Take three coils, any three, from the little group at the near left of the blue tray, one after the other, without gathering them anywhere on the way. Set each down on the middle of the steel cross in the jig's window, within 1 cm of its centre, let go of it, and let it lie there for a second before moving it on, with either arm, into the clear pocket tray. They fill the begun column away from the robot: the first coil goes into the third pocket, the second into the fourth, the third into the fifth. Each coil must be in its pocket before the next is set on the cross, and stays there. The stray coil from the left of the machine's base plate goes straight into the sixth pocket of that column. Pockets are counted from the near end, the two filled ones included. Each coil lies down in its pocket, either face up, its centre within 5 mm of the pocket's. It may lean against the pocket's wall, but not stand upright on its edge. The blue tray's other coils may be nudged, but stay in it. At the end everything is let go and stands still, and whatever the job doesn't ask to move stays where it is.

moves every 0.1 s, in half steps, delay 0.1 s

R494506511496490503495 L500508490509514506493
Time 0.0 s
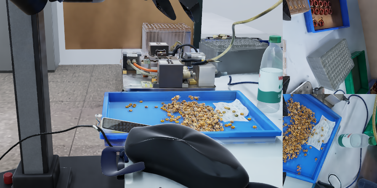C517 R528526484553581524545497411092e428507492 L514525703579556475468503405093e405509665

R488512523494480503494 L501514482516528511492
R479524540491464506484 L501522471521540516483
R471530550487456508486e458458473 L499526470524544520486e486452580
R467534555486452511479e458444457 L500528467526546520480e493448585
R465534551484450513485 L498528468526546520486
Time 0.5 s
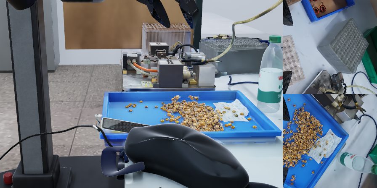C517 R524530493542585530568493427077e424502490 L514529698563569465441513420076e404502678

R467534553486452511480 L498528468526546520481
R467534553486452511486 L498528468526546520486
R465534553486452511480e500440445 L498528468526546522481
R467534553484450511485e513432437 L498526468526546522486
R463534554484448511479 L498524468526546520481
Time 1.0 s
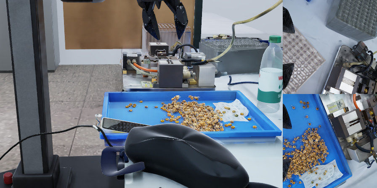C517 R517538506521592532593491464050e422491479 L514535691534587464413515453050e409490697

R465534555486450511485 L498526468526546520486
R467534553486452511479 L498528468526546520481
R469532554486450511485e571448444 L499526470526546520486e580424569
R473526543487460508485e569452453 L497522474524542518483e582424558
R477520533491468506491 L496522478523538516489
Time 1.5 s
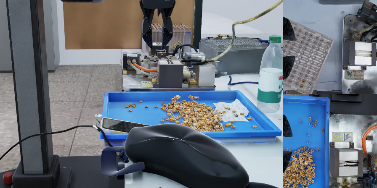C517 R510546519501597524600498507022e433480467 L515541683507597477400506494025e425476713

R489510518496484503495 L496514487512520510493
R499502504 L497504496505506503500
hold
hold
hold
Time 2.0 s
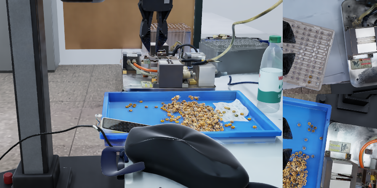C517 R507548522496598521598500517016e440476463 L514543681500599484400501507016e434469718

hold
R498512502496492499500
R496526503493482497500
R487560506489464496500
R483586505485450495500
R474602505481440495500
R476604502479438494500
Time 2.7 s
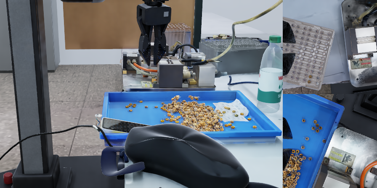C517 R507561524498599511589497546016e448472461 L514543681499599485400500507016e434469718

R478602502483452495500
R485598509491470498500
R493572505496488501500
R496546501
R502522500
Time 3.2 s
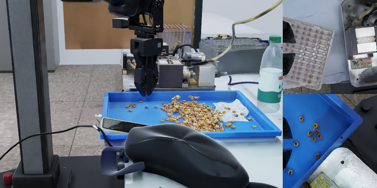C517 R503583524500600500571500571016e453481464 L514543681499599485400500507016e434469718

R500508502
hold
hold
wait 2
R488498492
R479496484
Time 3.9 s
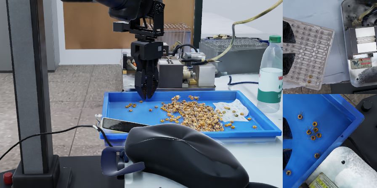C517 R503585524500600500571500571016e453482465 L514543681499599485400500507016e434469718

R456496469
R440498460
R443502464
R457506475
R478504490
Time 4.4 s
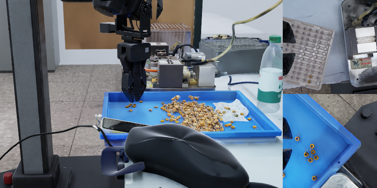C517 R493585516500600500571500570016e454469460 L514543681499599485400500507016e434469718

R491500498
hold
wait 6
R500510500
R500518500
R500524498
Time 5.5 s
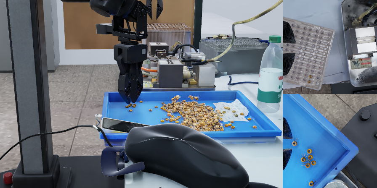C517 R492586516500600500571500571016e454468459 L514543681499599485400500507016e434469718

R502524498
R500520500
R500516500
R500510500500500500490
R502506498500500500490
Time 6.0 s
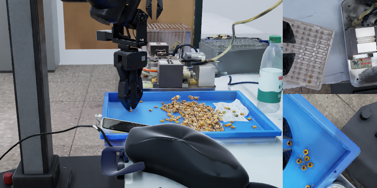C517 R492590516500600500571500571014e451473461 L514543681499599485400500507016e434469718

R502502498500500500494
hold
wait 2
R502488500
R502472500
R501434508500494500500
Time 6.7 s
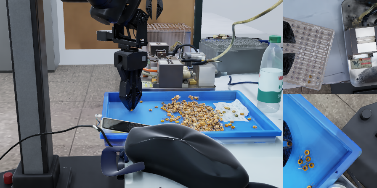C517 R492589516500600500571500570008e454470461 L514543681499599485400500507016e434469718

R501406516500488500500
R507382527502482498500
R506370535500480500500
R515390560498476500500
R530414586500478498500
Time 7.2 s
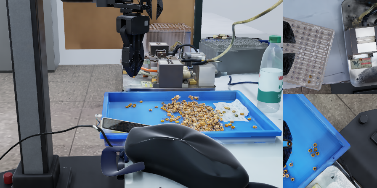C517 R494564521499600499563501578008e477444461 L514543681499599485400500507016e434469718

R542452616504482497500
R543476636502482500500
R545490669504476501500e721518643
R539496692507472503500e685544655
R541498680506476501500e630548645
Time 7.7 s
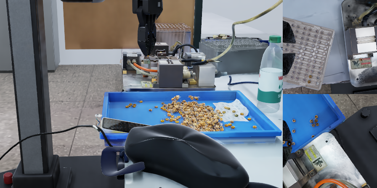C517 R505555547500600498552502586008e504446476 L514543681499599485400500507016e434469718

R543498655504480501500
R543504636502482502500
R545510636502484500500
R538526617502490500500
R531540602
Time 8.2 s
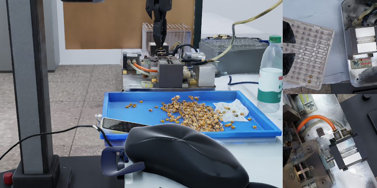C517 R516557584500600500537500593008e525454508 L514543681499599485400500507016e434469718

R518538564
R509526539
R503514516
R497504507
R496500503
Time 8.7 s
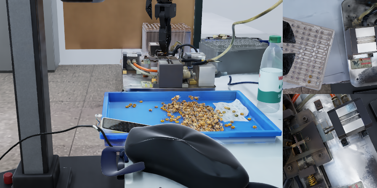C517 R521563596500600500536500593008e528460521 L514543681499599485400500507016e434469718

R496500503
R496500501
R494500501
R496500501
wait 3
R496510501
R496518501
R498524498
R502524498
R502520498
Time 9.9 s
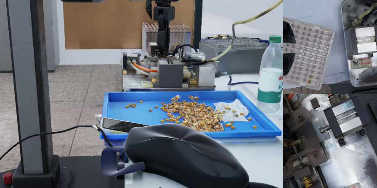C517 R519566596499600501536500593008e528462522 L514543681499599485400500507016e434469718

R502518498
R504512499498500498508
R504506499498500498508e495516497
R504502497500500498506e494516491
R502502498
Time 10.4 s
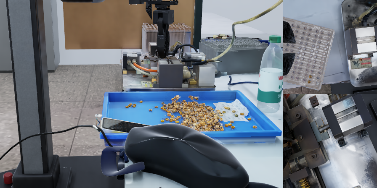C517 R519569596500600500535500594014e527464522 L514543681499599485400500507016e435468718

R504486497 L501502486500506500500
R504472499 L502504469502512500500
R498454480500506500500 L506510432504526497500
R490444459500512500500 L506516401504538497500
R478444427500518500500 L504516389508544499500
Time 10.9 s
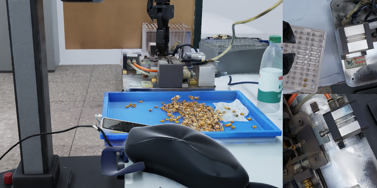C517 R518563593500600500539501592014e527463518 L516545671499599485402502519016e444461719

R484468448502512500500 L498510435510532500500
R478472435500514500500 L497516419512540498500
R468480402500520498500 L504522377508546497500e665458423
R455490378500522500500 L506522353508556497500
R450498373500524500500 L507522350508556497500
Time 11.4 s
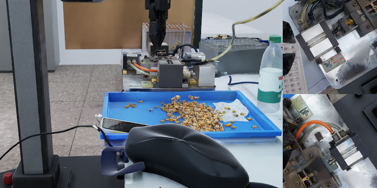C517 R512555574500600500553500585014e520458499 L517549645498600492414502552016e483434709

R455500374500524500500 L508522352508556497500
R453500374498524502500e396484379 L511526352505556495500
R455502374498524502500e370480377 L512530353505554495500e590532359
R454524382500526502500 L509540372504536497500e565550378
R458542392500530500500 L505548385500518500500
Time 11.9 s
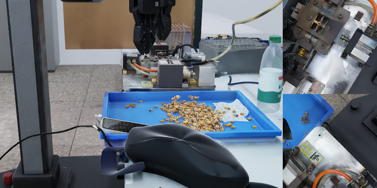C517 R501556543500600501569499572014e498454472 L519556610500600500447500585016e514438677

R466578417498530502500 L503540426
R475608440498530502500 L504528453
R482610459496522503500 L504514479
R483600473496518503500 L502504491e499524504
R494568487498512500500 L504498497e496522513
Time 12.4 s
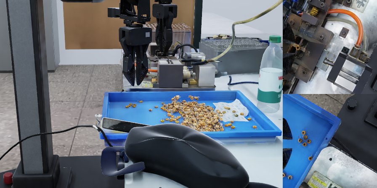C517 R495577527500600501584499554014e485459464 L520563596500600500452500588016e519446662

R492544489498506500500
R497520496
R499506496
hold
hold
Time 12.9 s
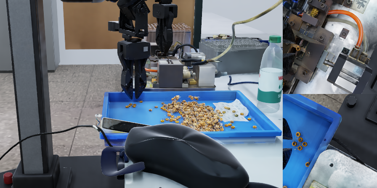C517 R494585525500600500586500550014e488464467 L520563596499600500452500588016e519449664

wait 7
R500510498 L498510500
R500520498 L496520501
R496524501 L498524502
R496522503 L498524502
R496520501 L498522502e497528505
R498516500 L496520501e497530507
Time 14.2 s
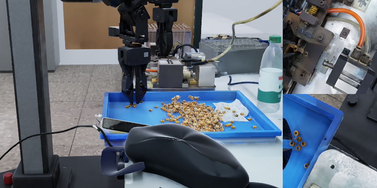C517 R494589525501600500586500550014e490466468 L520567596500600500452500588016e519451664

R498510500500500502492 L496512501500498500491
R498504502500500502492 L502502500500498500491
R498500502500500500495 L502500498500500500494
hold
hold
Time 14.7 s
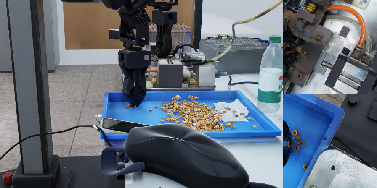C517 R495591525500600499587500550008e490467468 L520569596500600500451500587008e519455664

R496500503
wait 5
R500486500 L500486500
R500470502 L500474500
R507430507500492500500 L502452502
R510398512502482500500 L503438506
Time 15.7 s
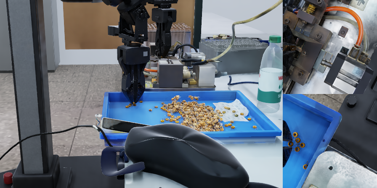C517 R493586525499600499586501552008e489464467 L519566596499600500452499588008e518453666

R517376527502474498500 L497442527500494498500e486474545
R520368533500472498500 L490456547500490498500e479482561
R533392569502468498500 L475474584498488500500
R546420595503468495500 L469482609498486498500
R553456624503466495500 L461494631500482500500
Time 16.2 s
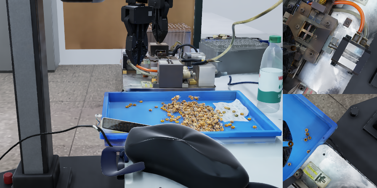C517 R497559536498600499571502571008e489453467 L516555608500600499446500584008e513447679

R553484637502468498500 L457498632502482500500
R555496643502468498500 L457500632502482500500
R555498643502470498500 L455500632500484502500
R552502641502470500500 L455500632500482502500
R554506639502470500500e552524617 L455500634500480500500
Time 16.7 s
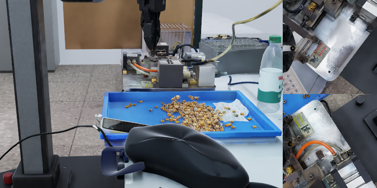C517 R509555569499600500547501588008e519456495 L506555641501600500436500576008e490440706

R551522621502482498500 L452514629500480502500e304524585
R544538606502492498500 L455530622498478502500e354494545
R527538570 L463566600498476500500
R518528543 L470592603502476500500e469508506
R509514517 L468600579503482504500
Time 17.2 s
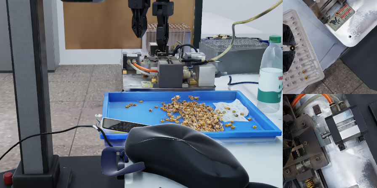C517 R519563595500600500535500594008e527462518 L496566673501600500423501563008e458441720

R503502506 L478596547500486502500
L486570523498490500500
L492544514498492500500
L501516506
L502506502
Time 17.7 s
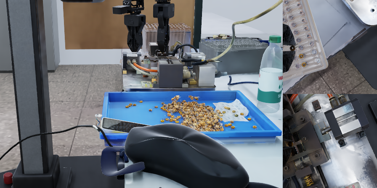C517 R519563596500600500535500594008e527464520 L493581680500600500418500558008e450453721

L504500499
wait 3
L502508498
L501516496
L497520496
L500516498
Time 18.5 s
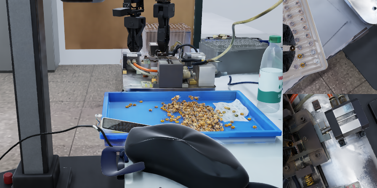C517 R519563596500600500536500593008e527463520 L493584680500600500419500558008e446458721

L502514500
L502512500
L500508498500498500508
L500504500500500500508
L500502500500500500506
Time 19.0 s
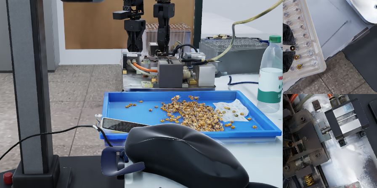C517 R519563596500600500536500593008e527463520 L493586679500600500418500557011e442464720

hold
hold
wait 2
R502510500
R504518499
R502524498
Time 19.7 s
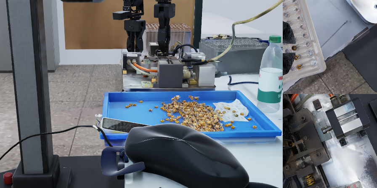C517 R520564596500600500536499593008e527464520 L493586679500600500418500557015e442464720

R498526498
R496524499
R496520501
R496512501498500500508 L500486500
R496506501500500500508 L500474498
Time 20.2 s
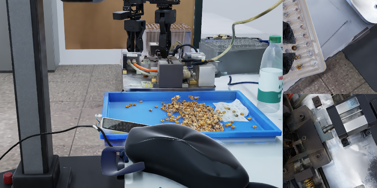C517 R521568596500600500536500593008e526466520 L493586679500600500418500557015e443462720

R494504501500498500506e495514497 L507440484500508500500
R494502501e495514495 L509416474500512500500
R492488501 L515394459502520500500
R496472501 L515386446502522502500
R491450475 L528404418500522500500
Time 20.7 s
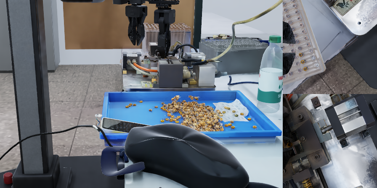C517 R520567596500600500536500593014e526466518 L495568673499600500422500563015e460442720

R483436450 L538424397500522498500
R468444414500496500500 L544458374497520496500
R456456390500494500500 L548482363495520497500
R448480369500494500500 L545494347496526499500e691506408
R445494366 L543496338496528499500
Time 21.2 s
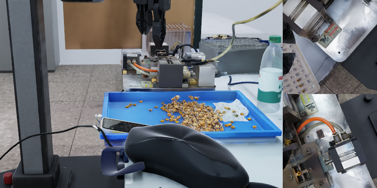C517 R513555577500600500534500594014e520457500 L504555649500600501433499574015e478441713

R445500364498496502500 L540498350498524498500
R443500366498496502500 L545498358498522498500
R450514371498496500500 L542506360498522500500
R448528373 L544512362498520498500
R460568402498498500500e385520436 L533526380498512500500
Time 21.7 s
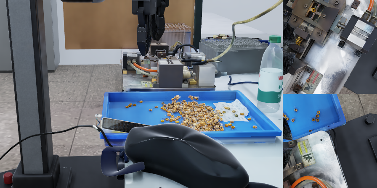C517 R500557544500600500528500596014e497451470 L515556614500600501448499585015e509447686

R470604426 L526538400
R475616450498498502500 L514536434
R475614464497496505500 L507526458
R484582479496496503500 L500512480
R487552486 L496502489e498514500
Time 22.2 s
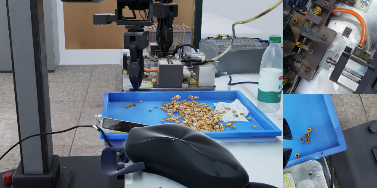C517 R496580530500600501527499596014e489457466 L521563597500600501450499587015e517455669

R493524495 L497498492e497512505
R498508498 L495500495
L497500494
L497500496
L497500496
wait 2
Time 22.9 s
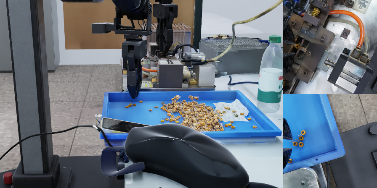C517 R495585529500600500527500596014e492459468 L520563596500600500451500587015e517457669

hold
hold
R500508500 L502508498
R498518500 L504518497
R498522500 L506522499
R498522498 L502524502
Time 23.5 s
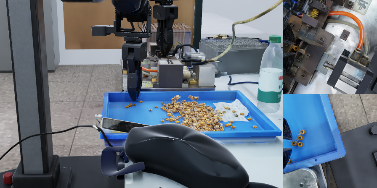C517 R495587529500600500526500596014e493460469 L521565595500600500451500587015e517458668

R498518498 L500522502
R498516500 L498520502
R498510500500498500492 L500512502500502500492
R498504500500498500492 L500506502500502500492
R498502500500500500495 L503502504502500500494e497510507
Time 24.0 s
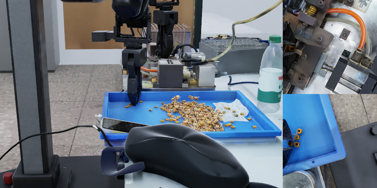C517 R495591529500600500526500597010e495462470 L521569595500600499451500587011e517460667

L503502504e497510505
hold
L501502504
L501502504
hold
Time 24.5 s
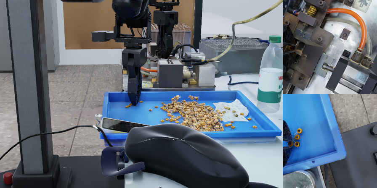C517 R495591529500600500526500597008e495462470 L521569595500600500452500587008e517461668

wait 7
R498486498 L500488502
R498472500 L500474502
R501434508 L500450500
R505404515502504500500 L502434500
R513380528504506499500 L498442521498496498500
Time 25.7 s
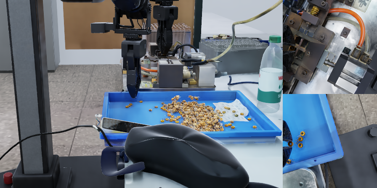C517 R494582529499600499526501597008e492458468 L520563596499600501451499587008e516458671

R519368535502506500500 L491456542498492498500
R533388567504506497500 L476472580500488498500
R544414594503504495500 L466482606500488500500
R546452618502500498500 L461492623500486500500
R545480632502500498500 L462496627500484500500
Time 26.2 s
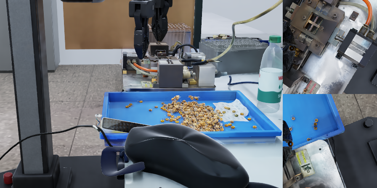C517 R501556544499600499532501595008e494451470 L516555614500600500444500583008e508451687

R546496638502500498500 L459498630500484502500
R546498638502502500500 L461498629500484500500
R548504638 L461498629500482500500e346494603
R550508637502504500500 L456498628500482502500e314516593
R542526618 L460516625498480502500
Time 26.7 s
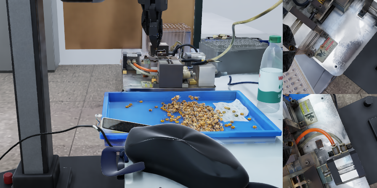C517 R513556577500600499534501594008e521458500 L507555647501600501433500574008e478448713

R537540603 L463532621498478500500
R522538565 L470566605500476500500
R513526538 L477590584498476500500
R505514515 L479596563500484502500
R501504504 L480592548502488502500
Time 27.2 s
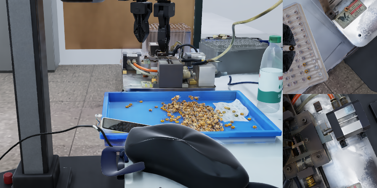C517 R520563596500600500536500593008e526465519 L500569672501600499421501561008e444458721

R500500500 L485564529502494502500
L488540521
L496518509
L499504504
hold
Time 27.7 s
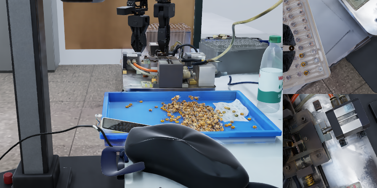C517 R520563596500600500535500593008e526465519 L497582678500600500418500558008e453456721

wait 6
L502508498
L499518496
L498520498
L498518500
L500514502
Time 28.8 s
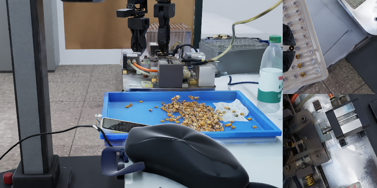C517 R520563596500600500536500593008e526465519 L497584677500600500419500558008e458455720

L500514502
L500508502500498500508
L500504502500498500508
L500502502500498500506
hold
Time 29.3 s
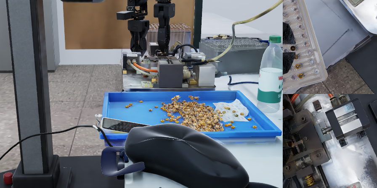C517 R520563596500600500536500593008e526465519 L497586678500600500418500558013e461455720

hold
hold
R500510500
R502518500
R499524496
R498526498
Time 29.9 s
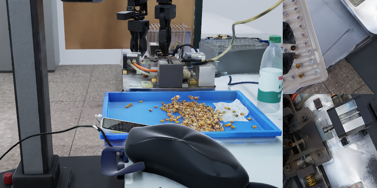C517 R521565596500600500536500593008e526466519 L497587678500600500418500557014e461455720

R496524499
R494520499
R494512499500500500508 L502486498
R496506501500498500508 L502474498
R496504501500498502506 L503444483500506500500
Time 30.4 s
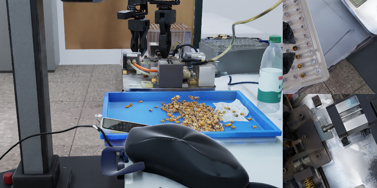C517 R521569596500600500536500593011e526468520 L497585678500600500418500557014e459455720

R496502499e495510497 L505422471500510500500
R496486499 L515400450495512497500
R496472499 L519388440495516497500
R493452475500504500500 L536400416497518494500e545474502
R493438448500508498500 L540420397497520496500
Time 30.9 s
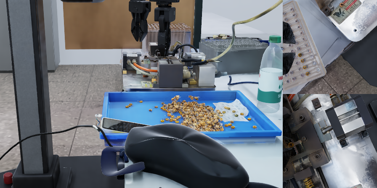C517 R520565595500600500536500593014e525467516 L499563668499600500424499565014e446458720

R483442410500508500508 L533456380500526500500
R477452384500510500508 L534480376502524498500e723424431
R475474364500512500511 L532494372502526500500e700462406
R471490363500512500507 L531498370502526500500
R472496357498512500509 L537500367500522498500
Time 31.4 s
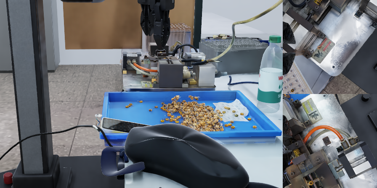C517 R516554569500600500545499589024e515458491 L508555639500600500437499577014e488445707

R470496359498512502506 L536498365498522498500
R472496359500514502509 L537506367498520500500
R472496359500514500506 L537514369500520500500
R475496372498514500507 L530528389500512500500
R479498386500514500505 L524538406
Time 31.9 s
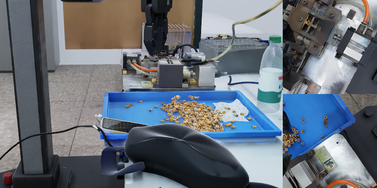C517 R509553534500600500554500584034e481452462 L517557607500600500450500587014e513450681

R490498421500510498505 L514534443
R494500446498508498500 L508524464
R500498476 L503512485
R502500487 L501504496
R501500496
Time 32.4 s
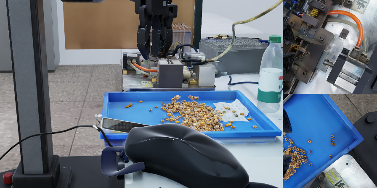C517 R506553519500600500559500581039e456455457 L520563596500600500451500587014e517457669

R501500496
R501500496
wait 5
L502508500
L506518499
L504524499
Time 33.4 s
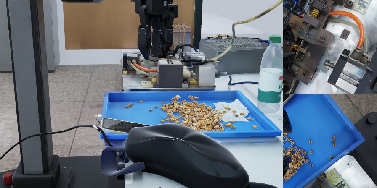C517 R507553519500600500559500581040e456455457 L521564596500600500451500587014e517457669

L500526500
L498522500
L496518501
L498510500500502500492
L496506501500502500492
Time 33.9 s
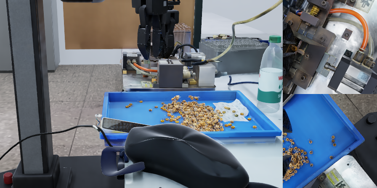C517 R506553519500600500559500581040e456455457 L521569596500600500451500587012e517460668

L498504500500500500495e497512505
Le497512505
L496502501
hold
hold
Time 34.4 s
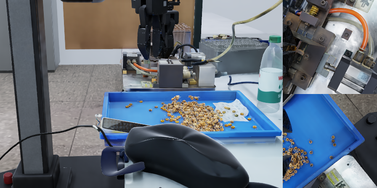C517 R506553519500600500559500581040e456455457 L521569595500600500451500587008e517460668

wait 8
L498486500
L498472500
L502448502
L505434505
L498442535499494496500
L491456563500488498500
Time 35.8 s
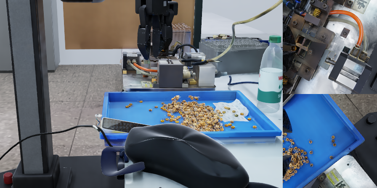C517 R506553519500600500559500581040e456455457 L520560598499600500451500587008e515456673

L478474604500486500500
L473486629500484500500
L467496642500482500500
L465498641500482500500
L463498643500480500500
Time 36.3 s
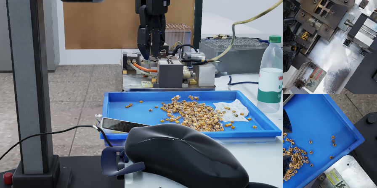C517 R506553519500600500559500581040e456455457 L514555626500600500440500580008e500449697

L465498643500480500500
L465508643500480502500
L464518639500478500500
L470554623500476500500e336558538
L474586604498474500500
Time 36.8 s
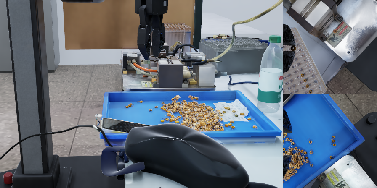C517 R506553519500600500559500581040e456455457 L506558661501600500428500570008e463450720

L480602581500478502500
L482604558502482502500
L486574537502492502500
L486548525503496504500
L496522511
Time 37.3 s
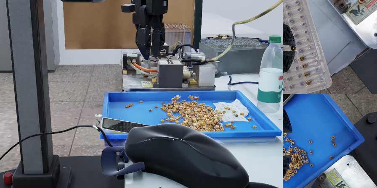C517 R506553519500600500559500581040e456455457 L502580676500600499418501557008e458454721

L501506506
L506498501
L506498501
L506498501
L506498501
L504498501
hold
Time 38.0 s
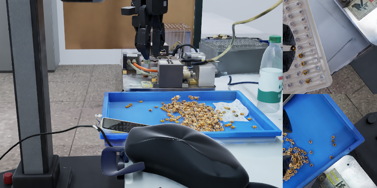C517 R506553519500600500559500581040e456455457 L501582677500600500418500557008e460454720

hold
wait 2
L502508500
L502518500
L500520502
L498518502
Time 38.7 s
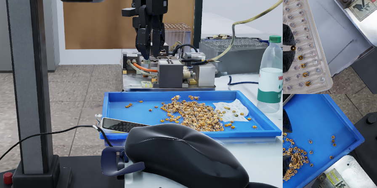C517 R506553519500600500559500581040e456455457 L502583677500600500418500557008e463454720

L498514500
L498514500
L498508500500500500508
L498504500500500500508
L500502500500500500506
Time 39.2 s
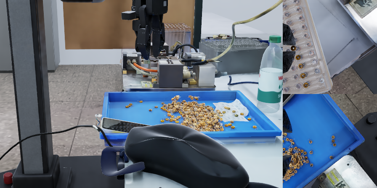C517 R506553519500600500559500581040e456455457 L502586677500600500418500557011e466454719

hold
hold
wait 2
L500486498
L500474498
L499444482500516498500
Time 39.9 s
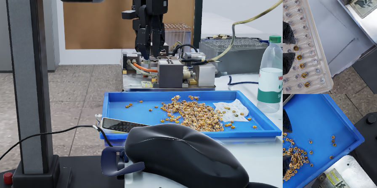C517 R506553519500600500559500581040e456455457 L502585677500600500418500557015e464455719

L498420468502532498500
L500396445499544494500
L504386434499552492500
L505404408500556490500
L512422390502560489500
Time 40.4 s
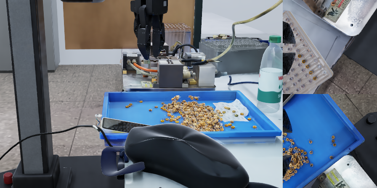C517 R506553519500600500559500581040e456455457 L501563666503600501444500583015e450456720

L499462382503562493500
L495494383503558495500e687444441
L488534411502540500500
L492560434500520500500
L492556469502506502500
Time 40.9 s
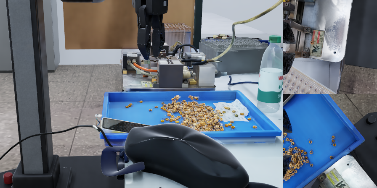C517 R506553519500600500559500581040e456455457 L502560641509600500482501598015e483446712

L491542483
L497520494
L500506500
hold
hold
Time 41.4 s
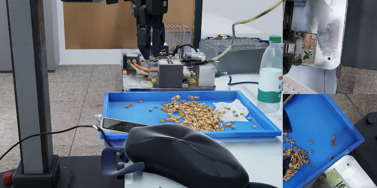C517 R506553519500600500559500581040e456455457 L501567637508600501484500599015e492451706

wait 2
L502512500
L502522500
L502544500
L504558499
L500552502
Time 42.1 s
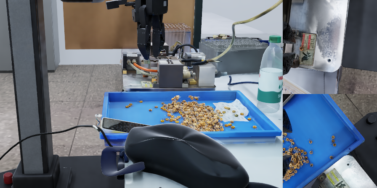C517 R506553519500600500559500581040e456455457 L502574637509600501484501599015e494454704

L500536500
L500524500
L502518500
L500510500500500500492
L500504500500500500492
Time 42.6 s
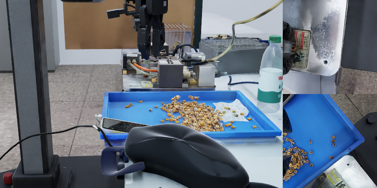C517 R506553519500600500559500581040e456455457 L502580637508600501484500599014e496458701

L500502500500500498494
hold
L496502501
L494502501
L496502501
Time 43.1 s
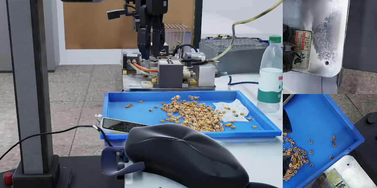C517 R506553519500600500559500581040e456455457 L503580637510600501484501599008e496458701

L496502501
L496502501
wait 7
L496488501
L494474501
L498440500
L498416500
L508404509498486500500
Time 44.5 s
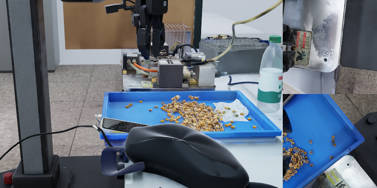C517 R506553519500600500559500581040e456455457 L501573637508600501484500599008e492455705

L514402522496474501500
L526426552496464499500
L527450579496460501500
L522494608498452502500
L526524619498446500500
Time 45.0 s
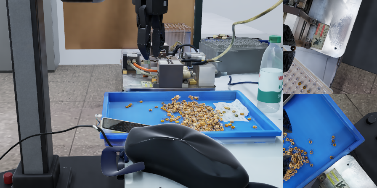C517 R506553519500600500559500581040e456455457 L502556650505600501459501591008e471447717

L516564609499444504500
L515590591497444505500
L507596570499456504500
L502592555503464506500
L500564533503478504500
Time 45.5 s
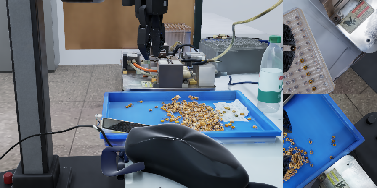C517 R506553519500600500559500581040e456455457 L506574672501600499423502564008e459453720

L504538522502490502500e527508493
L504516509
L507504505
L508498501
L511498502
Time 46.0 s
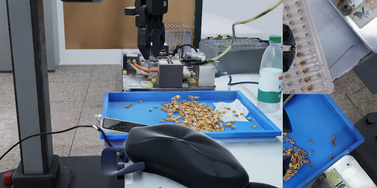C517 R506553519500600500559500581040e456455457 L505582675499600500418499558008e466454719

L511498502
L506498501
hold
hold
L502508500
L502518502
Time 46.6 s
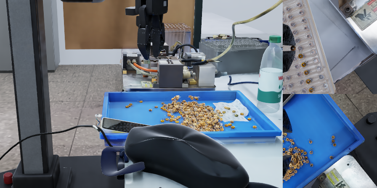C517 R506553519500600500559500581040e456455457 L506582675500600500418500558008e466454719

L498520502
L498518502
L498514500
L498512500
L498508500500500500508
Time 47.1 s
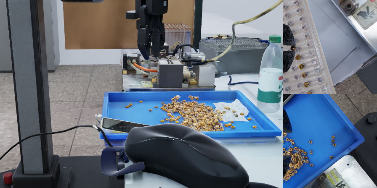C517 R506553519500600500559500581040e456455457 L506586676500600500418500558008e470454718

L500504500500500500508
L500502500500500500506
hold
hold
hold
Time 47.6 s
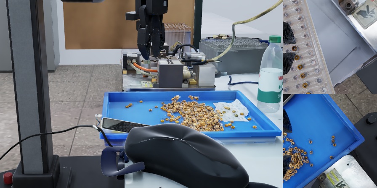C517 R506553519500600500559500581040e456455457 L506586676500600500418500558014e469455718

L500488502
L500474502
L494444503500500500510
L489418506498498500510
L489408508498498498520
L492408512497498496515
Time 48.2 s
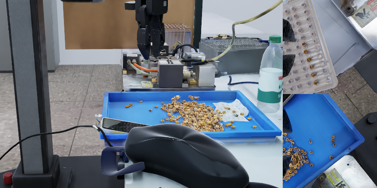C517 R506553519500600500559500581040e456455457 L504574678499600501419498558024e456454720

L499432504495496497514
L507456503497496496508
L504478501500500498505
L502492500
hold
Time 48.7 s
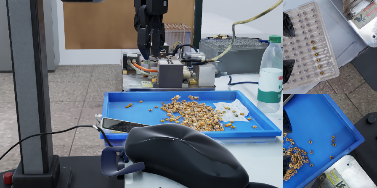C517 R506553519500600500559500581040e456455457 L504562679500600500418500557040e435462720

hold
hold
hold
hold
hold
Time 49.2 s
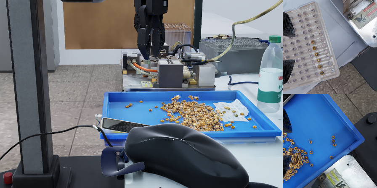C517 R506553519500600500559500581040e456455457 L504561679500600500418500557040e435462720

hold
hold
hold
hold
hold
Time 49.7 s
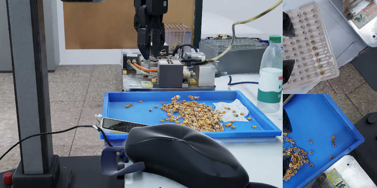C517 R506553519500600500559500581040e456455457 L504561679500600500418500557040e435462720

hold
hold
hold
hold
hold
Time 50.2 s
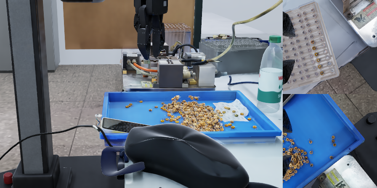C517 R506553519500600500559500581040e456455457 L503561679500600500418500557040e435462720

done
